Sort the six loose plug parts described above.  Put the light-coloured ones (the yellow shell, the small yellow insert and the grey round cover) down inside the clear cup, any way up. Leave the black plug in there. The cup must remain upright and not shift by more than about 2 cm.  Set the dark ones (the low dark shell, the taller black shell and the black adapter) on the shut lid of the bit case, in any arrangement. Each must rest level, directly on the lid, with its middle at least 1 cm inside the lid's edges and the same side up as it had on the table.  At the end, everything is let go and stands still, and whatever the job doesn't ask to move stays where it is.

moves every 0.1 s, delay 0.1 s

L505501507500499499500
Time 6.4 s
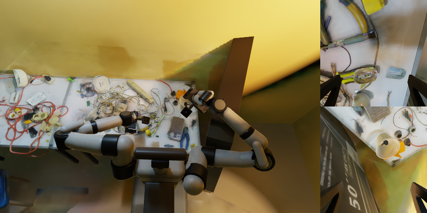C561 R547729384503594533426480564089e606703303 L458784373499600501497501400089e401697323

R500498500 L513499514501499498500
R500498500 L520501524501497496495
L525504526500496495495
L520503519500497496500e510508520
L521504517500497495494e511507518
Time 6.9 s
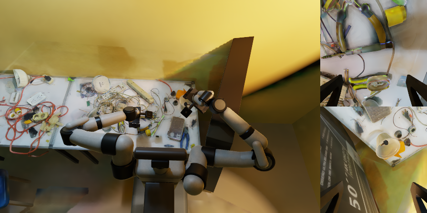C561 R547729384503594533426480564089e606703303 L465786382504600501502501400084e404704330

L522502527502496494494
L526500536504495493500
L521503518501497495500
L520507515500496495493
L523505525501494494493
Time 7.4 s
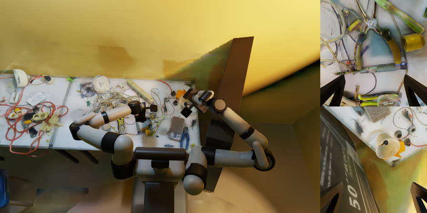C561 R547729384503594533426480564089e606703303 L473788393511599504509503400077e409710338

L525505531502493493500
L522503518501496494500
L521504518501496494493
L523505525501494493493
L526506531502493492500
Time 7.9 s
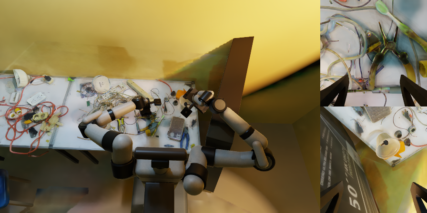C561 R547729384503594533426480564089e606703303 L481791405519598508519504402066e415719344

L522503519501496494500
L522503519501496494495
L523503527502494493495
L526505531503493492500
L523503519502496494500
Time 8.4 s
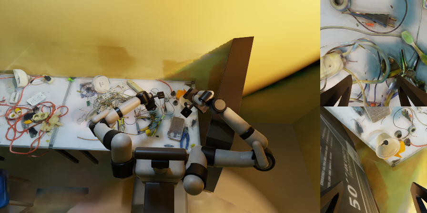C561 R547729384503594533426480564089e606703303 L491795419529595512532502405059e426728349

L522502520502496495500
L523502529503495494500
L526503534503494493500
L523501521502497495500
L521500520502498496500
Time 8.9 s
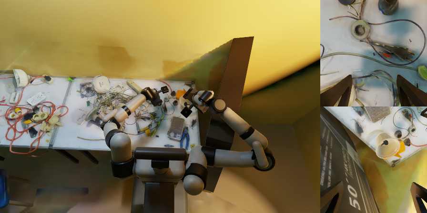C561 R547729384503594533426480564089e606703303 L500798429535592515540500408059e436734353

L520500523503497496500
L518500523503496496500
L519498518502498496500
L514499514502498497500
L511498512502499498500
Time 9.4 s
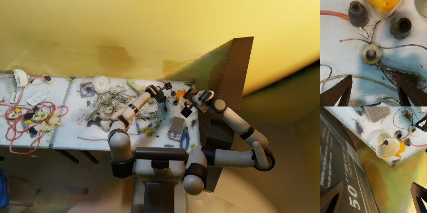C561 R547729384503594533426480564089e606703303 L507801437539590519544500410059e446736356

L511497512
L509498510501499498500
L508496509
L508496508
L507496507
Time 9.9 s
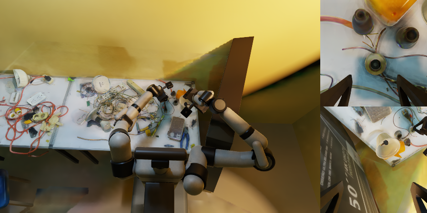C561 R547729384503594533426480564089e606703303 L509803440540590519546499411059e452736357

L507495508
L507494509502500498500
L507493507
L505493505
L504494504
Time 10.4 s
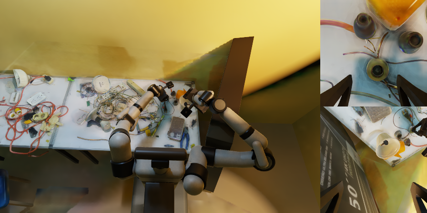C561 R547729384503594533426480564089e606703303 L511804442541589520546499411059e454736358

L503494504
L504493504
L504493504
L503494503
L501496502
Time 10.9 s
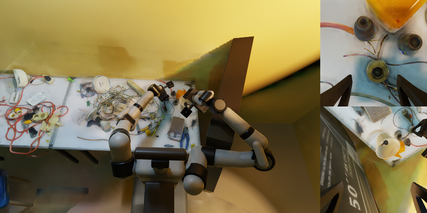C561 R547729384503594533426480564089e606703303 L512804442541589520546499411059e455735358

L500498501
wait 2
L503505499
L506511498
L507512496
L504512497
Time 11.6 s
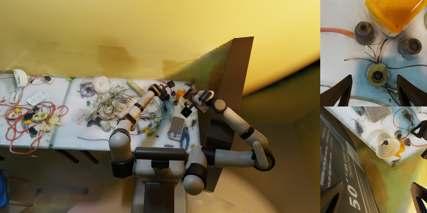C561 R547729384503594533426480564089e606703303 L513804443542588521545500411059e456735358

L500513498
L500513498
L501511498
L501509498
L501508499
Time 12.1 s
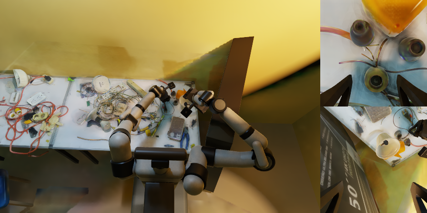C561 R547729384503594533426480564089e606703303 L514807443542588521545500411059e458736358

L500509499
L501510498
L501508498
L500506498500499501485
L500504498500499500485
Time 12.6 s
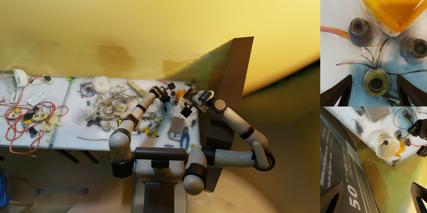C561 R547729384503594533426480564089e606703303 L514809443542588521545500411055e459736358

L500504497500499500493
L499506497
L501503498
L500503498
L499502499499500500476
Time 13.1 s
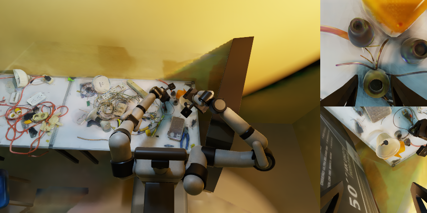C561 R547729384503594533426480564089e606703303 L514810443542588522546500411043e459737358

L499502499499500500476
L500501499500500500486
L499501499500500500486
L500500500500500500486
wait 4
L499493499
L499486499
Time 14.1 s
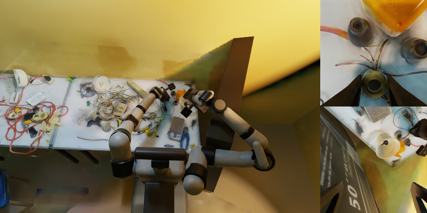C561 R547729384503594533426480564089e606703303 L514810443541589522546500411034e458736358

L499473499500501501490
L499465499500503502490
L506457500501510504490
L512455499502515506490
L518462496503517508490
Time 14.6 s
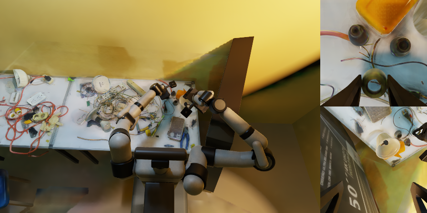C561 R547729384503594533426480564089e606703303 L515798440539590517538501408034e455732359

L521468494503517508490
L523475494502517508490
L527477493502518508490
L528480493503518508490
L527483492502518508490
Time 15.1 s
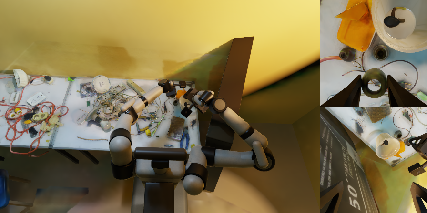C561 R547729384503594533426480564089e606703303 L526787435530595510509507401034e460721362

L527485492502518509490
L529485491502518509490
L534488489502518508490
L536492488502518508490
L530508490502515507490
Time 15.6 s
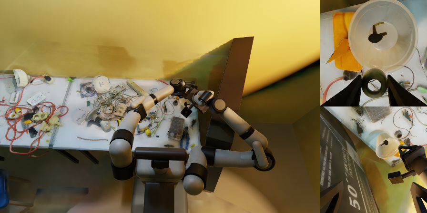C561 R547729384503594533426480564089e606703303 L541782429517598504474509404034e474714361

L524521493501511505490
L515520495500507503490
L509522495499503501490
L506520500
L504517500
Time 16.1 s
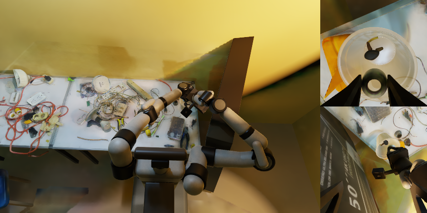C561 R547729384503594533426480564089e606703303 L547792428512599504464508407034e486714358

L506512497
L506508500
L503510501
L503511499
L502507498
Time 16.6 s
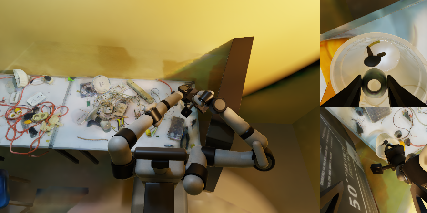C561 R547729384503594533426480564089e606703303 L549797428513599505463509407034e489717357

L503505498e498511499
L503504499e498512499
L502506498
L500505500
L502504500
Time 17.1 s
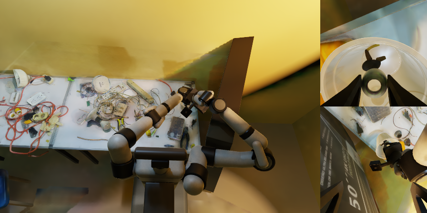C561 R547729384503594533426480564089e606703303 L549800428513599505464509407034e489722357

L505504497
L503504496
L500502498499501501514e498508499
L500500499500501501510e498507499
L502499499500500500507
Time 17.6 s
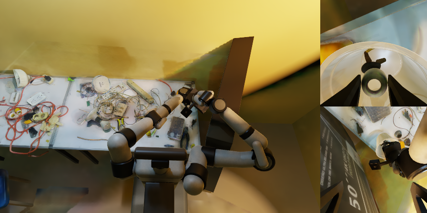C561 R547729384503594533426480564089e606703303 L549802427512599505463509408040e490724356

L501498501
L499498502
L501498501
L501498500
hold
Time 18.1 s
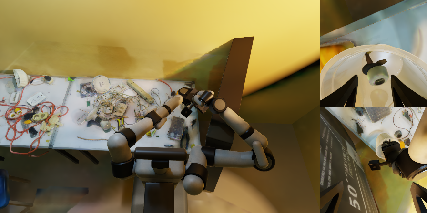C561 R547729384503594533426480564089e606703303 L550802427512599505463509408044e490725356

hold
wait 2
L499496499
L499491499
L496482502
L494476504
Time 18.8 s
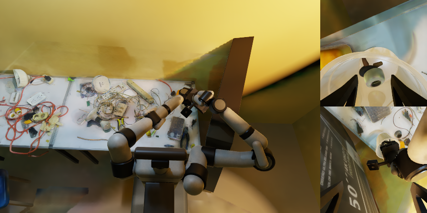C561 R547729384503594533426480564089e606703303 L550799426512599504462508408044e486725357

L491469503500498499500
L486464503500497498500
L480469505501492493500e460510505
L476478506501486489500
L472492505499484488507
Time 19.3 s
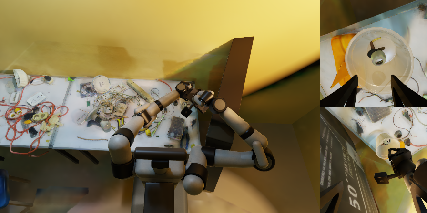C561 R547729384503594533426480564089e606703303 L546781428522597508472514405044e473728359

L473502503498485487507
L474506505499484487507
L478507505500485487500
L481511504500485486505
L482513504499485486500
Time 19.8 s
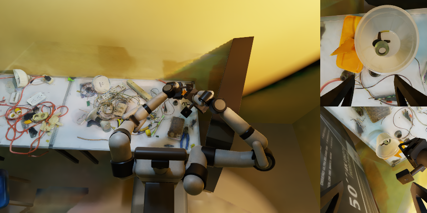C561 R547729384503594533426480564089e606703303 L535782431542590513501514401054e459740356

L482517503499485487506e487528483
L485518503499485487500
L489520503499485487500
L492523503499485486500
L499524500499486487500
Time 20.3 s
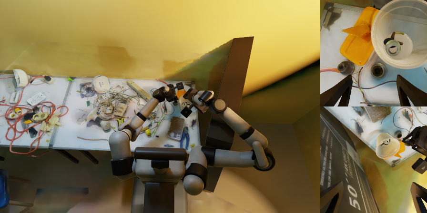C561 R547729384503594533426480564089e606703303 L527790434556579525531509405059e455754347

L504521500499488489500
L508513500500492490500
L506508502501494492500
L502508501501495495500
L503507500500497496500
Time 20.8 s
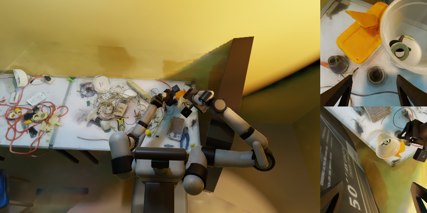C561 R547729384503594533426480564089e606703303 L528798434562572532544503410059e459762340

L503505501500497497500
L502504502501497498500
L502506501501498498500
L500508500500498497500
L500507501499497497500
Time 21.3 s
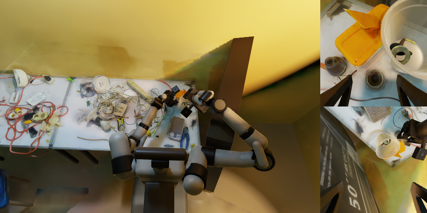C561 R547729384503594533426480564089e606703303 L529800434564569535547501412059e461764338

L501505500
L502502500
hold
hold
L500510500
L501517499
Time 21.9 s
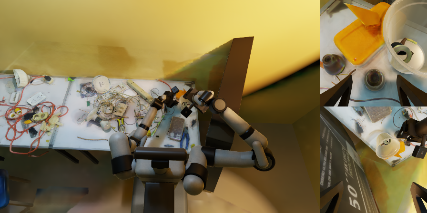C561 R547729384503594533426480564089e606703303 L529801434564568536549500413059e462765337

L500518497
L501514498
L501510502
L502509502
L501509501
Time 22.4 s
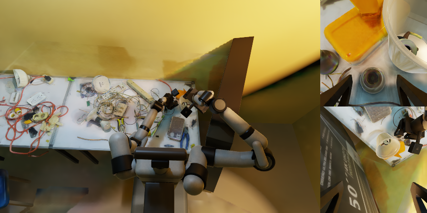C561 R547729384503594533426480564089e606703303 L530808434565568535549499413059e463766336

L500506501
L500506501
L500506502
L500507501
L500506501
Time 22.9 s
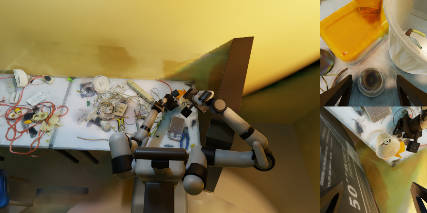C561 R547729384503594533426480564089e606703303 L531811434565567535548499413059e464766336

L499504501501499501489
L499503501501499501489
L500502501500500500494
hold
hold
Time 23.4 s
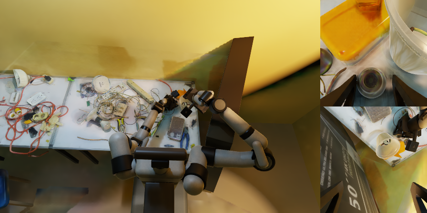C561 R547729384503594533426480564089e606703303 L531813434565567536549499413047e464766336

hold
L499500500500500500474
L499500500500500500474
L499500500500500500484
L500499501501500500484
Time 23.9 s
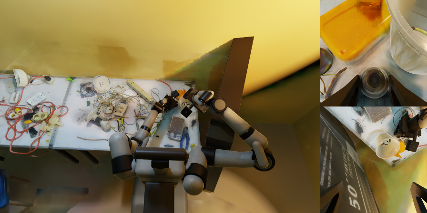C561 R547729384503594533426480564089e606703303 L531812434565567536549499413039e464766336

L500500500500500500484
hold
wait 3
L498492499
L497485499
L493475494501501500490
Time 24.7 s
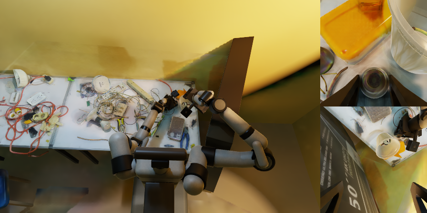C561 R547729384503594533426480564089e606703303 L529810435564567537550500413039e462766335

L491472486500503500490
L492477476500508500490
L495490464499512500490
L496498463498511500490
L499500464498512500490
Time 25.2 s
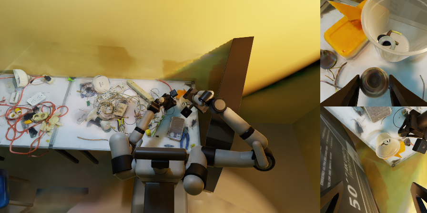C561 R547729384503594533426480564089e606703303 L526799425568567531540502408039e454768332

L506498462498515500490
L507497467499513499490
L509497469499513499490
L511498465499514499490
L512498466499514499490
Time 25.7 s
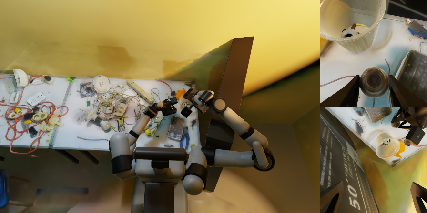C561 R547729384503594533426480564089e606703303 L527799409572568514519500402039e444768328

L513500473500511499490e489496499
L515503476500509500490e493496500
L515503479500508500490
L511499489501505500490
L507499492501504500490
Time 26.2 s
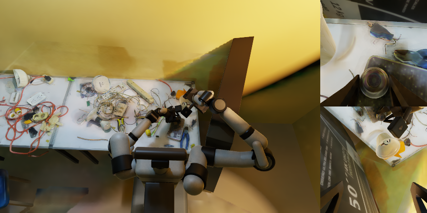C561 R547729384503594533426480564089e606703303 L534800396574567500502498400039e441768327

L506503493
L503506497
L503507497
L502508498
L502507499
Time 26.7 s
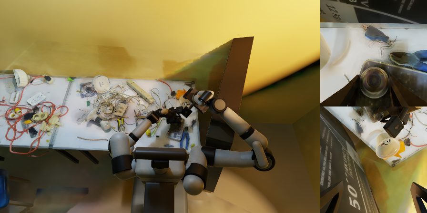C561 R547729384503594533426480564089e606703303 L535801394574567498499499400039e441768326

L502507498
L502507498
L503506498
L502504499500500500514
L502502499500500500514
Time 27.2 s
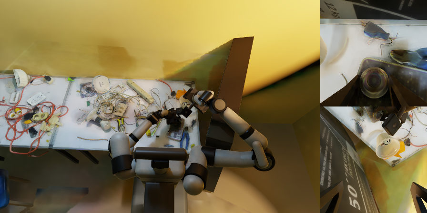C561 R547729384503594533426480564089e606703303 L535804394574567498499498400039e441768326

L502501499500500500511
L502501499
L502501499
hold
hold
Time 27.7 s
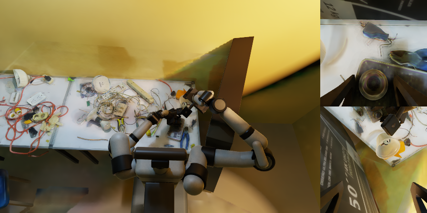C561 R547729384503594533426480564089e606703303 L536804393574567498499498400051e441768326

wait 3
L498493500
L497486500
L498475495
L500469490500502500500
L508476479501505502500
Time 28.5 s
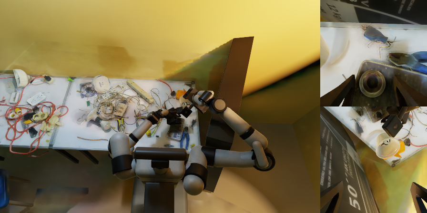C561 R547729384503594533426480564089e606703303 L536798392574567499500498400051e441768326

L513487471501507503500
L514493470500507504500
L511498473501507505500
L513497473502508505500
L515497470501509505500
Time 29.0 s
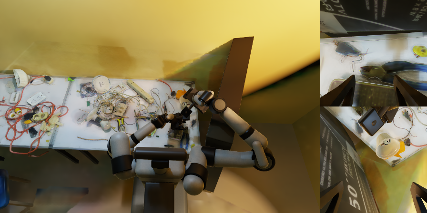C561 R547729384503594533426480564089e606703303 L543795377569572491488499401051e440766328

L515499471501509505500
L515499471501509505500
L516500471501509505500
L509499484501505503500
L506503488500504503500
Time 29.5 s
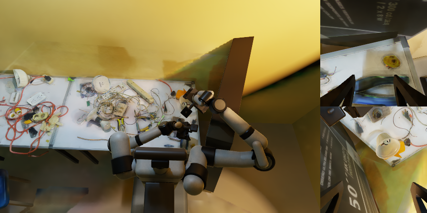C561 R547729384503594533426480564089e606703303 L551796359561577482473499404051e442763331

L506506487500504504500e504495508
L509506481500505503500
L507503487500504502500
L504502493
L503504496500501501500
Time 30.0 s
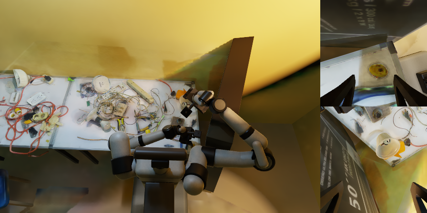C561 R547729384503594533426480564089e606703303 L553799353557580479467498406051e445762333

L502506497
L501507497500501501500
L501505498
L502504499501502500500
L502503499
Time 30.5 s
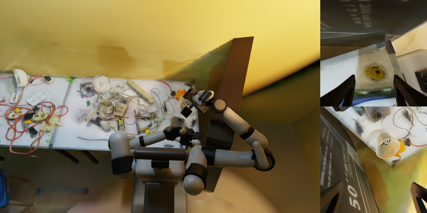C561 R547729384503594533426480564089e606703303 L554802352555581478466498406051e446762333

L501504498
L502504498500501501500
L501503498
hold
hold
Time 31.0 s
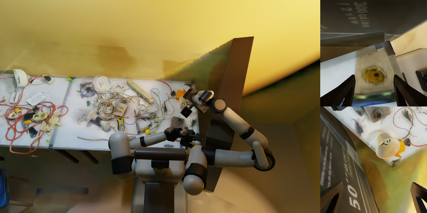C561 R547729384503594533426480564089e606703303 L555804351554581478465498406051e446763333

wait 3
L501506500501502500500
L502513500501504501500
L501514499501504501500
L502510498
L502508498
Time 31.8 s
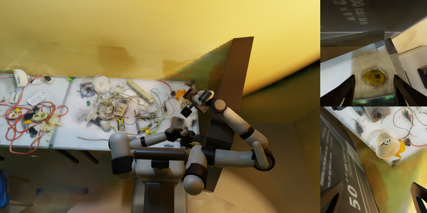C561 R547729384503594533426480564089e606703303 L555808351553582477461499408051e447763333

L501509499
L502507499
L502505500
L502505500
L501506500
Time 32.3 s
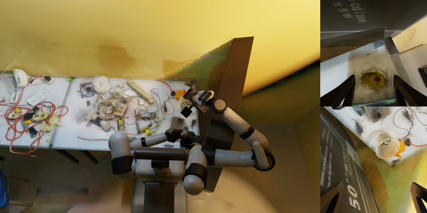C561 R547729384503594533426480564089e606703303 L555811350552582477460499408051e447763332

L501506499
L501504500
L501503500500500500494
L501501500500500500494
hold
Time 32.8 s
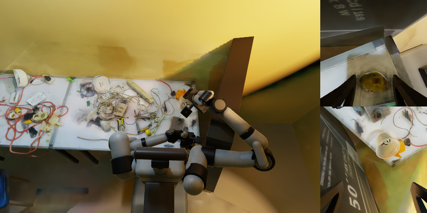C561 R547729384503594533426480564089e606703303 L555812350552582476460499408047e448764332

hold
hold
hold
L501501500500500500471
L501501500500500500471
L500500500500500500481
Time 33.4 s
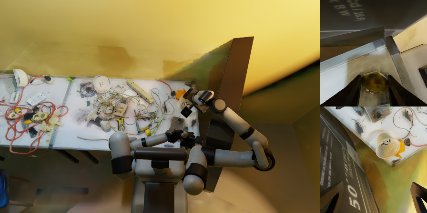C561 R547729384503594533426480564089e606703303 L556813350552582476460499408035e448764332

L500500500500500500481
L500500500500500500481
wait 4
L498492501
L497484501
L496473509
L494468517500500502490
L494474528501499504490
L496480531501498504490
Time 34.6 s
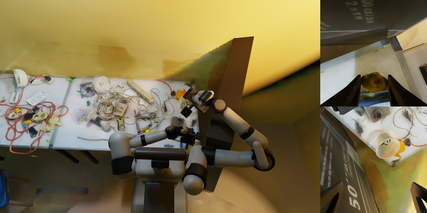C561 R547729384503594533426480564089e606703303 L554804355551583479461500408035e447761335

L497482532501498504490
L496491520499499503490
L497491521500499504490
L497490526500498505490
L497486533501497506490
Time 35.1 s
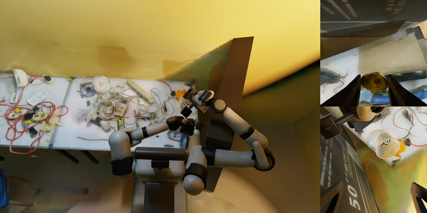C561 R547729384503594533426480564089e606703303 L553798371546587483465501406035e451754344

L498488524500498504490
L498489522500499504490
L496490528501498506490
L496486536502497506490
L499487523501498504490
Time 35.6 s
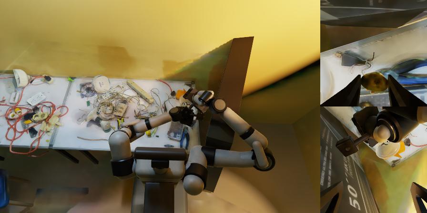C561 R547729384503594533426480564089e606703303 L552793386539591488470500405035e456746350

L499489523501498504490
L497490528501498506490
L496486537502497507490
L500486525502499504490
L501488522502499503490
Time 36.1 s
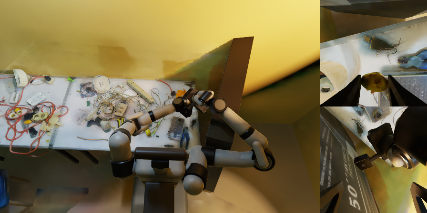C561 R547729384503594533426480564089e606703303 L550790400532595492474501403035e462739355

L498491528501499505490e515475510
L495489536501498506490e520470511
L500486525501499503490
L503493522502499502490
L501501528501499503490
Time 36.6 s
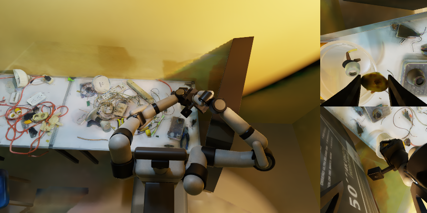C561 R547729384503594533426480564089e606703303 L549786414525597496477502403035e470729359

L497504534501498505490
L502510523502499503490
L511516507
L512516500
L505513499
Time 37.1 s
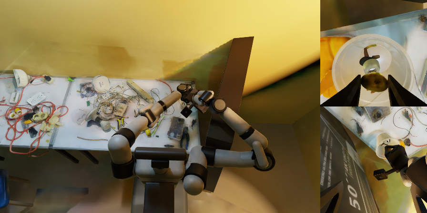C561 R547729384503594533426480564089e606703303 L550792425520598499478504402035e482723359

L503511500e512495498
L503511500e513496498
L506509498
L506503499
L505504498
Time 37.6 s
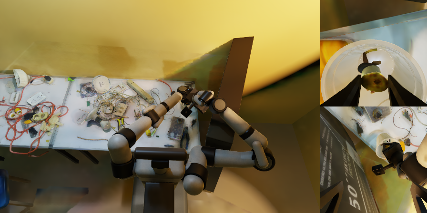C561 R547729384503594533426480564089e606703303 L550798425520598499479503402035e488722357

L502505499
L502506498
L503504499
L503504499e503510498
L504505498e502511497
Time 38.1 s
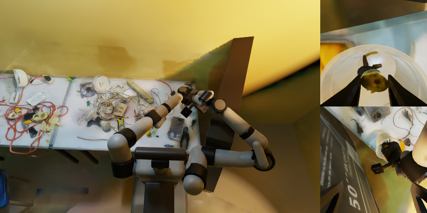C561 R547729384503594533426480564089e606703303 L551801426520598500479504402035e490723357

L503505497
L503502497498500500514
L504498498499500500510
L505497497499500500508
L502499496
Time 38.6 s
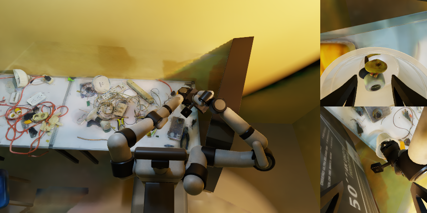C561 R547729384503594533426480564089e606703303 L551802426519598501479505402045e491725356

L501499497
hold
L497500501
hold
hold
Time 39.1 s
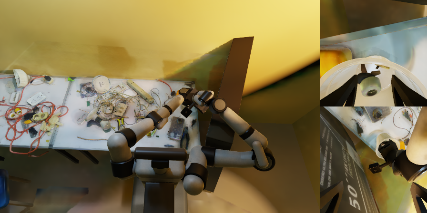C561 R547729384503594533426480564089e606703303 L553802425521598499479503402045e491725356

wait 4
L499496500
L499493500
L498488502
L496487503e486505502
L495479504e481508503
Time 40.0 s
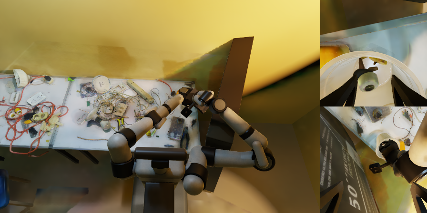C561 R547729384503594533426480564089e606703303 L551800424519598498479502402045e489724357

L495475502
L489477507501496497500
L484474515503492494500
L483483517504489492500
L483492517504486491500
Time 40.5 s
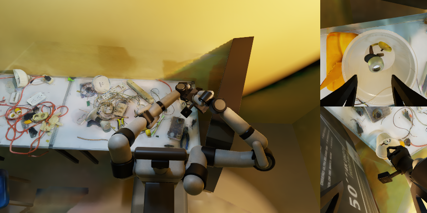C561 R547729384503594533426480564089e606703303 L546787429525597503489506401045e478728358

L486496517504485489500
L486501514504485489500
L487503514504484489495
L489502513504484489495
L489501513504485489500
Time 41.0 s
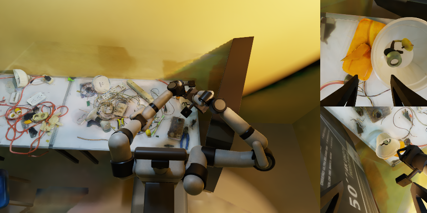C561 R547729384503594533426480564089e606703303 L540784438539591518515513402041e471736357

L490501512504485489500
L489503512504484489500
L490504511504485489500
L490504511504485489500e501520488
L492502511504485489500
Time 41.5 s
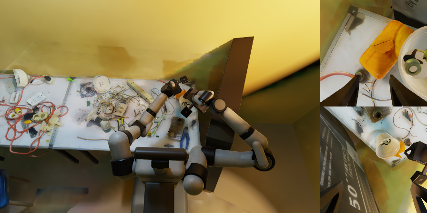C561 R547729384503594533426480564089e606703303 L534785445547581536543514411040e469747352

L492502512505485489500
L492504513505484488500
L493509511504485488500
L494510511504485488500
L495511509505486489500
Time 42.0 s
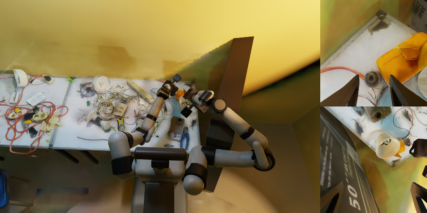C561 R547729384503594533426480564089e606703303 L528788452548569554568510428040e473755346

L498512506504488490500
L499512504503490492500
L499509504503492494500
L501509502502495496500
L500510500500496497500
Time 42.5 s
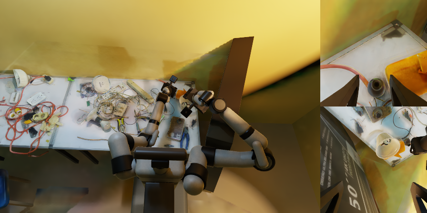C561 R547729384503594533426480564089e606703303 L527793455546559566581504441040e479760341

L499507501501497497500
L500505501501497497500
L499506501501496498500
L500507501501496498500
L500505501501497498500e497501500
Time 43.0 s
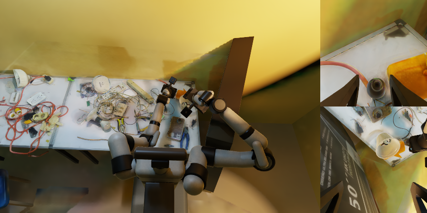C561 R547729384503594533426480564089e606703303 L526795456545557569583502444040e481760340

L500503500e495501500
L498502500
L498498502
L500496502
L500497502
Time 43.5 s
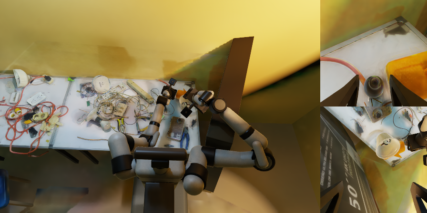C561 R547729384503594533426480564089e606703303 L526798455544557569584500446040e480761339

L500498501
hold
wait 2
L500507503500498500491
L500513505500497500491
L500513502
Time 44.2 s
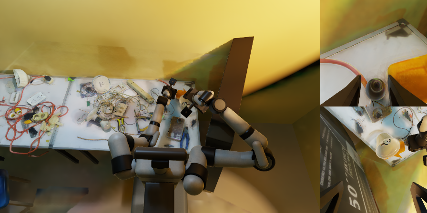C561 R547729384503594533426480564089e606703303 L526800456543557571585501448031e480760340

L501507502
L501505504
L501508503
L501507501
L501504502
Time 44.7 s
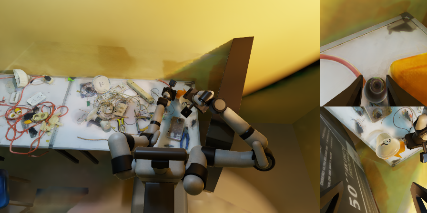C561 R547729384503594533426480564089e606703303 L527804457543557570586500448031e481758341

L501503502e495496506
L500504502e494496506
L499503502
L500503500500499500494
L501502498500499500494
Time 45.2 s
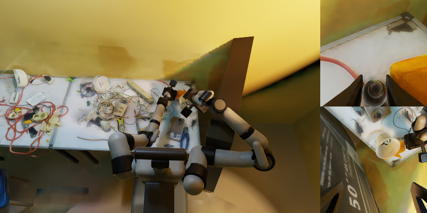C561 R547729384503594533426480564089e606703303 L527805458542556571586501448028e480757343

L501502498499500500472
L501501499499500500475
L501501499499500499482
L500502499499500499482
L500502498499500500482
hold
L500502499
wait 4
L497493501
L495485502
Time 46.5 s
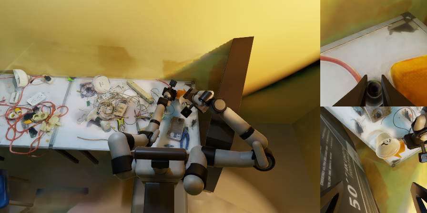C561 R547729384503594533426480564089e606703303 L527805458541557571586501449018e479758343

L489473499
L484470494501502499490
L485481480500504499490
L490495467499505500490
L494503460499507500490
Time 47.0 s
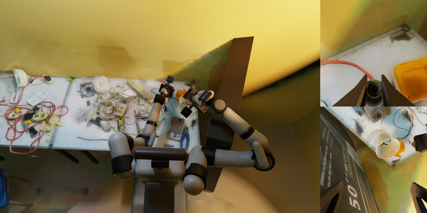C561 R547729384503594533426480564089e606703303 L522791454544555571585502447018e475763338

L494506475499504500490
L496503477499504500490
L502498469500507499490
L503497462500509499490e473514477
L499506472499506500490e479509485
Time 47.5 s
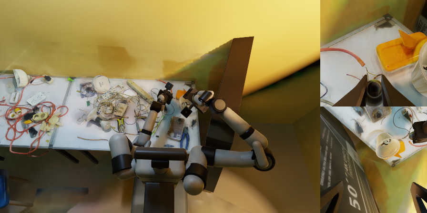C561 R547729384503594533426480564089e606703303 L520790439551555566579501438018e466771328

L499505473499506501490
L502500467500508500490
L505498462500510499490
L502505473499507500490
L503504472499507500490
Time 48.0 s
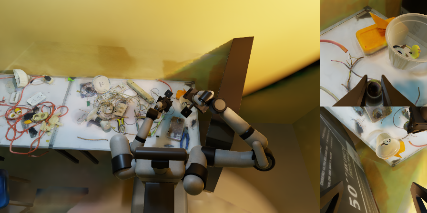C561 R547729384503594533426480564089e606703303 L520790424558556559571501429018e456775320

L505499466500508499490
L506500460500510499490
L503505472499507500490
L504504473499506500490
L507499467500507500490
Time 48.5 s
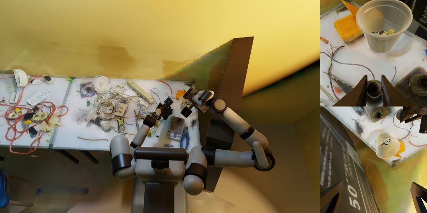C561 R547729384503594533426480564089e606703303 L521791410565556552562501421018e447776312

L509500460499509500490
L504505472499506500490
L506505477499505500490
L511503476500505500490e488497493
L512502476500505499490e488496494
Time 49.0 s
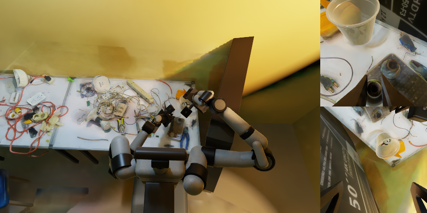C561 R547729384503594533426480564089e606703303 L525792393570557542552499414018e441776305

L507502483501503500490
L505500489
L505503493
L503506497
L502507499
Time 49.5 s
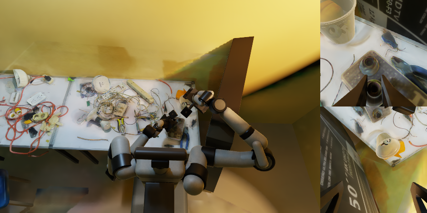C561 R547729384503594533426480564089e606703303 L528793387572557540549499413018e438775303

L501508499e494498501
L501508499e493497502
L502507498
L502503501
L502504500
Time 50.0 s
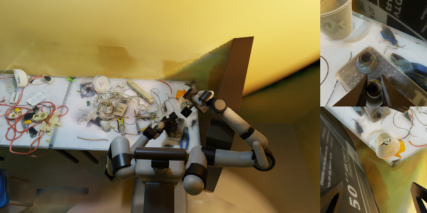C561 R547729384503594533426480564089e606703303 L528797386572557540550499413018e437775303

L501503500
L500501500501501499514
L500500501501501500514
L501501500500501500512
hold
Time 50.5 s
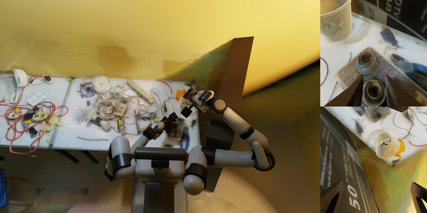C561 R547729384503594533426480564089e606703303 L528797386572556541549500413030e437775303

hold
hold
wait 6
L498492499
L497484498
L503474501499498501500
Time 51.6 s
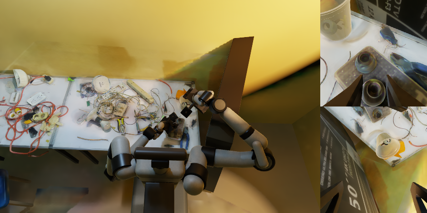C561 R547729384503594533426480564089e606703303 L528796386572557540549500413030e439775305

L511467504498497502500
L524477509495493505509
L531489516494490509509
L525498512495493507505e539499527
L521499513494491507507
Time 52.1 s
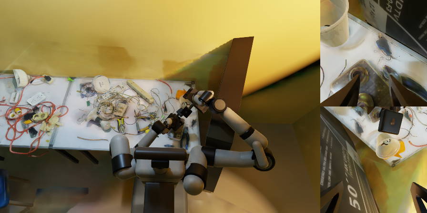C561 R547729384503594533426480564089e606703303 L539790388562568540557497418039e454774315

L523506513491489510507
L533507511490489511510
L531504513491488511507
L519500509494492506500
L516502504495494504500
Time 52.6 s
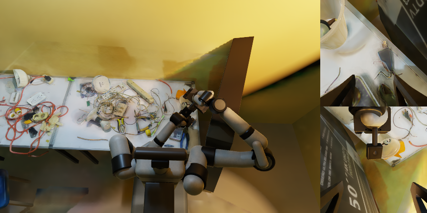C561 R547729384503594533426480564089e606703303 L550794393542583538569497428051e477771322

L513509505494492507500
L516511504493493506500
L512504505495494504500
L506505505497495503500
L504507503498497502500
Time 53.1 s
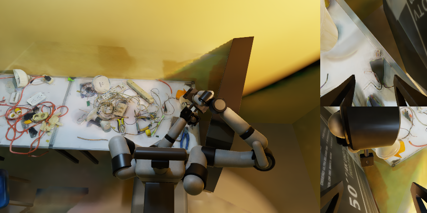C561 R547729384503594533426480564089e606703303 L558798394531589534576498435051e491765323

L501507503499497502500
L500506502499497502500
L501504502499498502500
L501504503
L500504503500498502500
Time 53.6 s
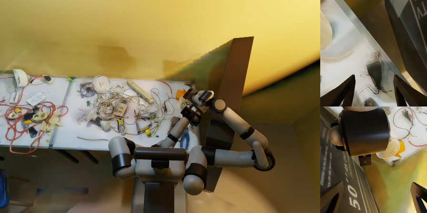C561 R547729384503594533426480564089e606703303 L559801395528591532577499437051e495763324

L500504503500497502500e510496496
L500503502e509497496
L502501499
hold
hold
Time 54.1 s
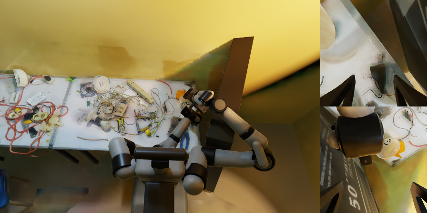C561 R547729384503594533426480564089e606703303 L559803396524591533579501439051e497762323

hold
L503507499499500499496
L504513498
L502514497
L500513499
L499511501
L498510501
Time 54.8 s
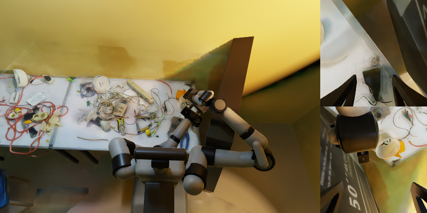C561 R547729384503594533426480564089e606703303 L561808395526591532579499438047e498762322

L498508501
L497507501
L497506501
L497507501
L498507501
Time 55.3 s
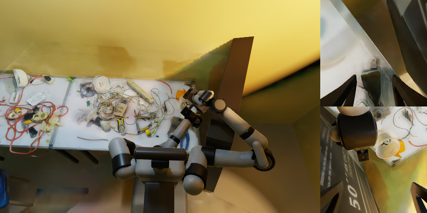C561 R547729384503594533426480564089e606703303 L561810395526591532579499438047e498762323

L498506501
L497504501500499501488
L497502501500499501488
L497502500500499501495
L497501501
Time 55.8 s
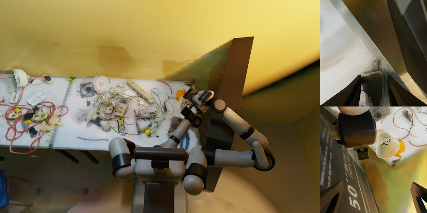C561 R547729384503594533426480564089e606703303 L561812395526591532579499439034e498762322

L497501501
hold
L499500500500500500474
L500500500500500500474
L499500500500500500484
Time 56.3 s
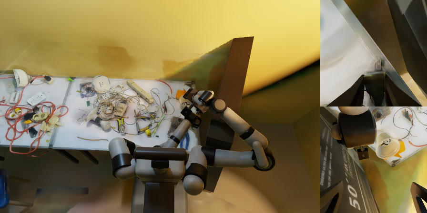C561 R547729384503594533426480564089e606703303 L561813395525591532579499439026e498762322

L499500500500500500484
L500500500500500500484
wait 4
L499493499
L499485499
L495475495500502500490
L491469491500505500490
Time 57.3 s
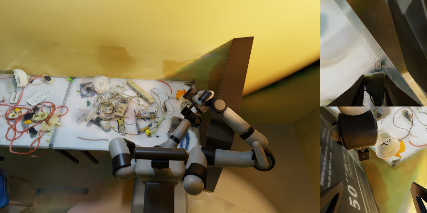C561 R547729384503594533426480564089e606703303 L560809395525592532579500439026e496763323

L484477485500512499490
L479486481500518499490
L468494482502521503490e428504532
L464495485502521504490e431495531
L469495487503520504490
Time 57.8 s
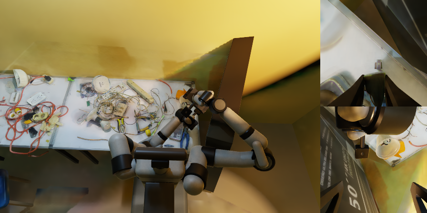C561 R547729384503594533426480564089e606703303 L550801385535591521559496419026e474764333

L476496486502519502490
L479496484500520500490
L477498486500519501490
L476497485501519501490
L476497485501520500490
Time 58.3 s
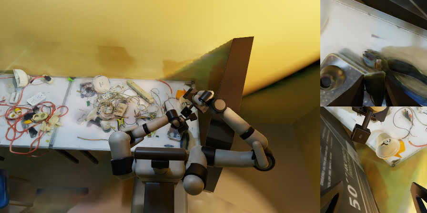C561 R547729384503594533426480564089e606703303 L540800377539591510529499404026e450753344

L475500485500517501490
L476502490501512502490
L483501490501510500490
L488501491501508500490
L492504497501504500490
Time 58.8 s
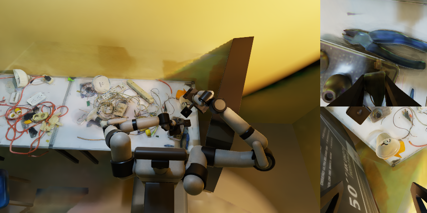C561 R547729384503594533426480564089e606703303 L530801370540592501507498400026e436739349

L497506499
L499507498
L499507498
L498507499
L498507498
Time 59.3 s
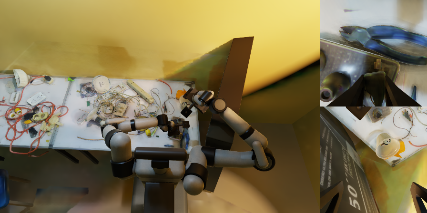C561 R547729384503594533426480564089e606703303 L530803370541591502505500400026e434738348

L498508497
L498508497
L498506498499500501514
L499503498499500500514
L500502498499501500512
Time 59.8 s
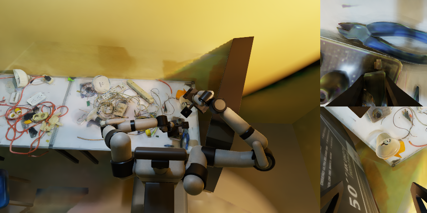C561 R547729384503594533426480564089e606703303 L529805370541591502505500400032e434738348

L500502498
L500502499
hold
hold
hold
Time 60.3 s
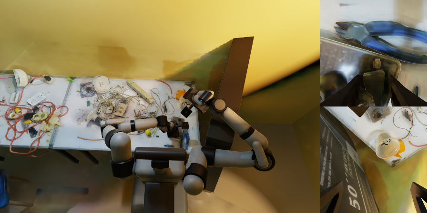C561 R547729384503594533426480564089e606703303 L529805369541591500504499400038e433736348

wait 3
L499492500
L498485500
L490476500501502500500
L482470501501504500500
L472479502502511501500
L468488503504516501500
L467494505506518501505
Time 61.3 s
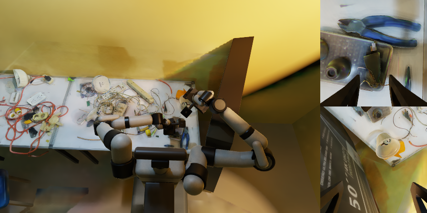C561 R547729384503594533426480564089e606703303 L522796369541591497492500400038e426727348

L470494506506518501505
L473496504505518501500
L474499505505517501500
L474501505505517501500
L473502505505517501500
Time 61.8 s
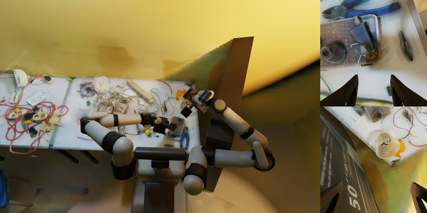C561 R547729384503594533426480564089e606703303 L509795370540591490459508409043e417711344

L475501505505518501506
L475501505505518501506
L475502504505517501500
L475503504505517501500
L474504504505517501500
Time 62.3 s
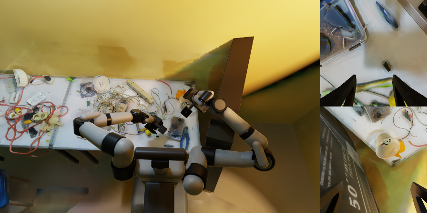C561 R547729384503594533426480564089e606703303 L496797371535592485429516432048e413704339

L474503504505518500500
L475503504504515500500
L479502505503512501500
L484501505503509500500
L489500504502507500500
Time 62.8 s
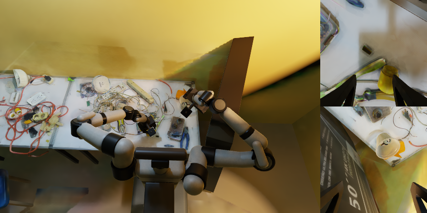C561 R547729384503594533426480564089e606703303 L486799371531593481414519452048e411703337

L492502504502504500500
L495503505502503499500
L496503503501503499500
L497502504502502499500
L499503502501502499500
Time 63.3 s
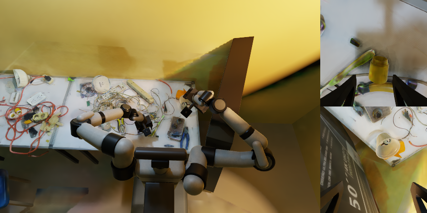C561 R547729384503594533426480564089e606703303 L480801373527594481410518461048e411703337

L499503502501502498500
L499503503501502499500
L501501502
L503500502
L503499501
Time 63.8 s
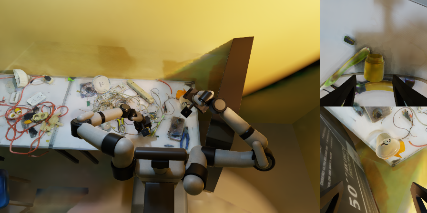C561 R547729384503594533426480564089e606703303 L478802374527595481409518463048e411703338

L503499501
L503499501
L504499501
L503499501
L503500500
L502500500
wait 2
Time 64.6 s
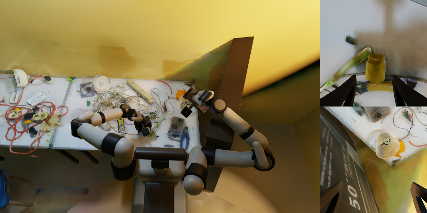C561 R547729384503594533426480564089e606703303 L479802374528594481409519463048e411704338

hold
L503507500500501499500
L505512500
L504512498
L501510498
L499510500
L498510500
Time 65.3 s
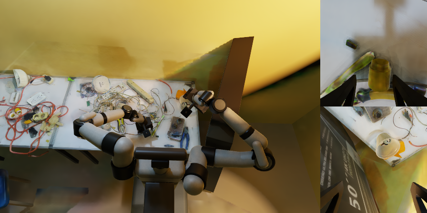C561 R547729384503594533426480564089e606703303 L481806373529594481409521465048e412707339

L500508499
L500505500
L499505500
L498506501
L498507501
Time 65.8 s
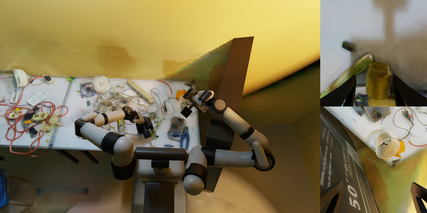C561 R547729384503594533426480564089e606703303 L482809373529594481409521465048e413709340

L499506500
L499503501501499500494
L498501501501499500494
L498501500
L498501500
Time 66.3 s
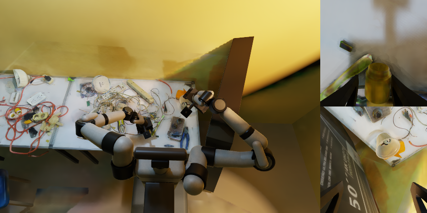C561 R547729384503594533426480564089e606703303 L482811373529594481409521465042e413710340

L498501501
hold
L499500500500500501473
L499500500500500501473
L499500500499500500484
L499500500500500500484
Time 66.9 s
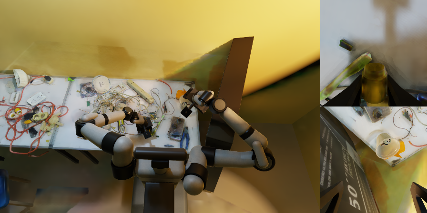C561 R547729384503594533426480564089e606703303 L482811374529594482409521465031e413710340

L500500499500500500484
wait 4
L499492500
L499484501
L504474506
L510467512
L520472519502499501490
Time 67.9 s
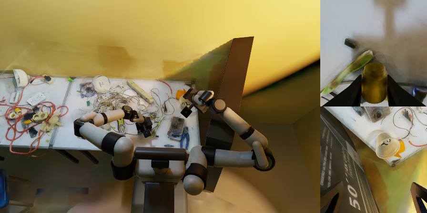C561 R547729384503594533426480564089e606703303 L482805374529594481409521464031e413707340

L526481522503499502490
L532485521503499501490
L521490513
L518491516502499501490
L521491521502497502490
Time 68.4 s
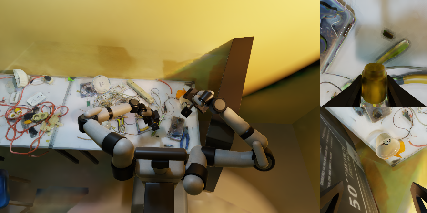C561 R547729384503594533426480564089e606703303 L493797382528595485409521464031e418706345

L529488525504497502490
L523489515
L520491515502499501490
L521492521502497502490
L528488526504497502490
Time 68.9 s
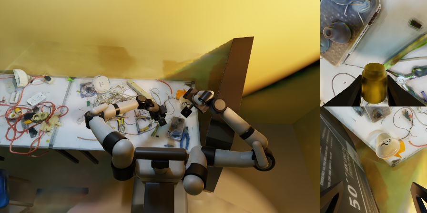C561 R547729384503594533426480564089e606703303 L504793393524597492410519461031e425707350

L524490515
L521491515503499501490
L521492521503497502490
L527489526504497502490
L523490515503499501490
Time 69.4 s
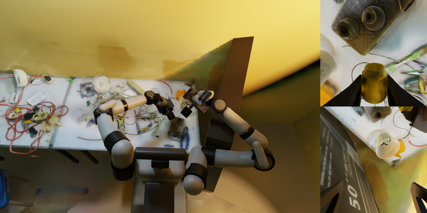C561 R547729384503594533426480564089e606703303 L517789402523597498411520459031e435709355

L521492515503499502490
L522492522504498503490
L528490526505497503490
L524491514503499501490
L522493515502499501490
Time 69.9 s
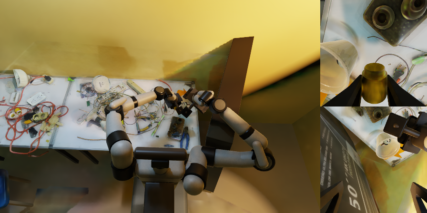C561 R547729384503594533426480564089e606703303 L530785410521598504412521458031e447710360

L522494522503498502490
L527492525504498502490
L525493511
L524499512502500501490
L523506519502499502490
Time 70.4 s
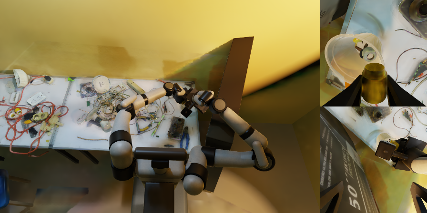C561 R547729384503594533426480564089e606703303 L539782419519598510413521456031e460711361

L527508521502498502490
L527518508
L521525501
L512525499
L506521500
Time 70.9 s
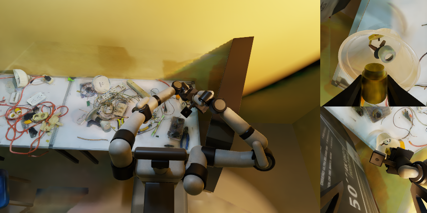C561 R547729384503594533426480564089e606703303 L548790427515598513413519455031e478713360

L506516500
L508510497
L507508497
L504508500
L503511499
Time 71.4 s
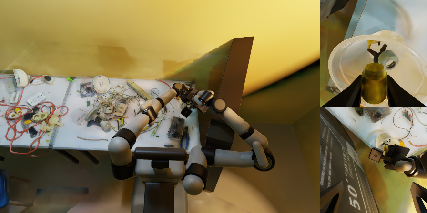C561 R547729384503594533426480564089e606703303 L549796428515598513413520455031e484716359

L504511497
L503507496
L503506497
L502505499
L502506498
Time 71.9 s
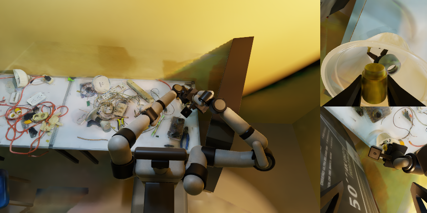C561 R547729384503594533426480564089e606703303 L549800429516598513413520454031e485720359

L504506497
L505504498
L504504497
L503502498500501500514
L502500499500500500510
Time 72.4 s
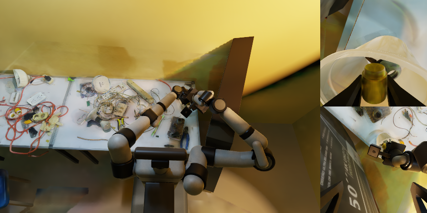C561 R547729384503594533426480564089e606703303 L550802428516598513413520454032e485723358

L502499499500500500507
L502499499e499505499
L502499499e499505499
hold
L498503499
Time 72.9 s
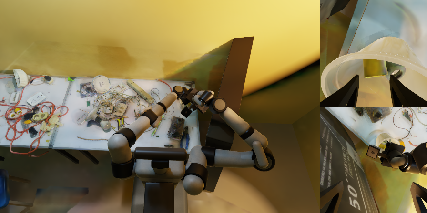C561 R547729384503594533426480564089e606703303 L551801428516598514413520456041e485724358

hold
hold
hold
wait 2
L499497500
L499493499
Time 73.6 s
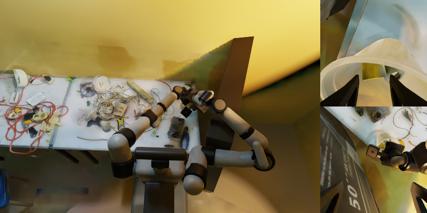C561 R547729384503594533426480564089e606703303 L551802427516598512413520455041e484724358

L497487500
L497478504
L495471502
L492467500
L475467499501500500521
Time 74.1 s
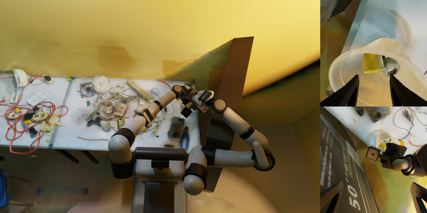C561 R547729384503594533426480564089e606703303 L550795425516598511413519455041e476724360

L460469498501500500521
L454483498500499501525
L459494499501499502515
L471498496500500501507
L480496496
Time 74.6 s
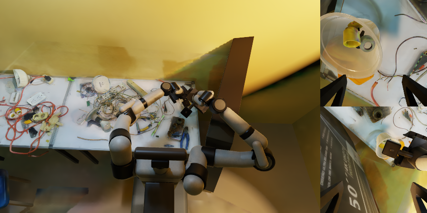C561 R547729384503594533426480564089e606703303 L532785424515598512413519455074e455723361

L487495498
L490495498
L491496498
L491496499
L494496499
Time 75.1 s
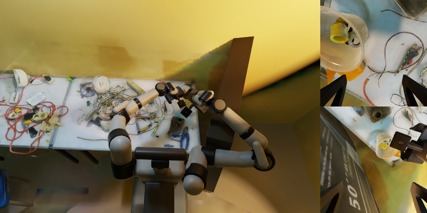C561 R547729384503594533426480564089e606703303 L527784423516598512413520455074e449723360

L495496499
L496496498
L496496498
L496497499
L497497500
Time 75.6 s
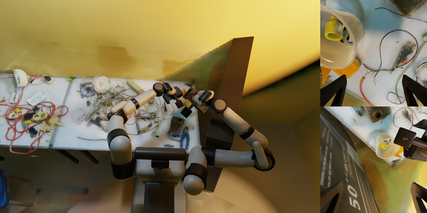C561 R547729384503594533426480564089e606703303 L524784422516598512413520454074e446722359

L500496500
L502496499
L503496499
L502497500
L502497500
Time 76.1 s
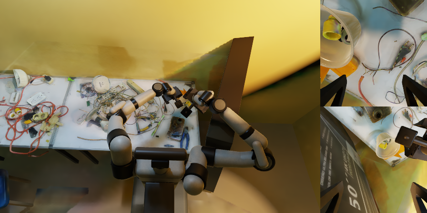C561 R547729384503594533426480564089e606703303 L523784422516598512413519454074e445722359

L502497500
L501498500
hold
hold
hold
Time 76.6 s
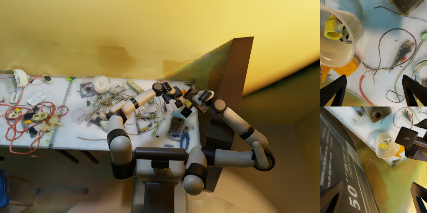C561 R547729384503594533426480564089e606703303 L523783422516598512413520455074e445722359

hold
hold
hold
hold
hold
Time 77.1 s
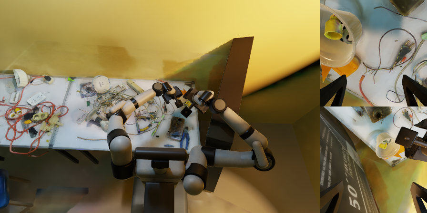C561 R547729384503594533426480564089e606703303 L523783422516598512413520455074e445722359

hold
hold
hold
hold
hold
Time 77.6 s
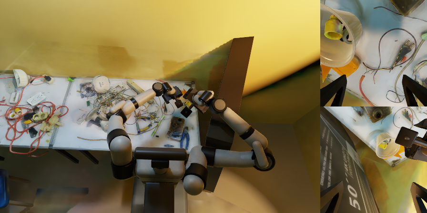C561 R547729384503594533426480564089e606703303 L523783422516598512413520455074e445722359

done
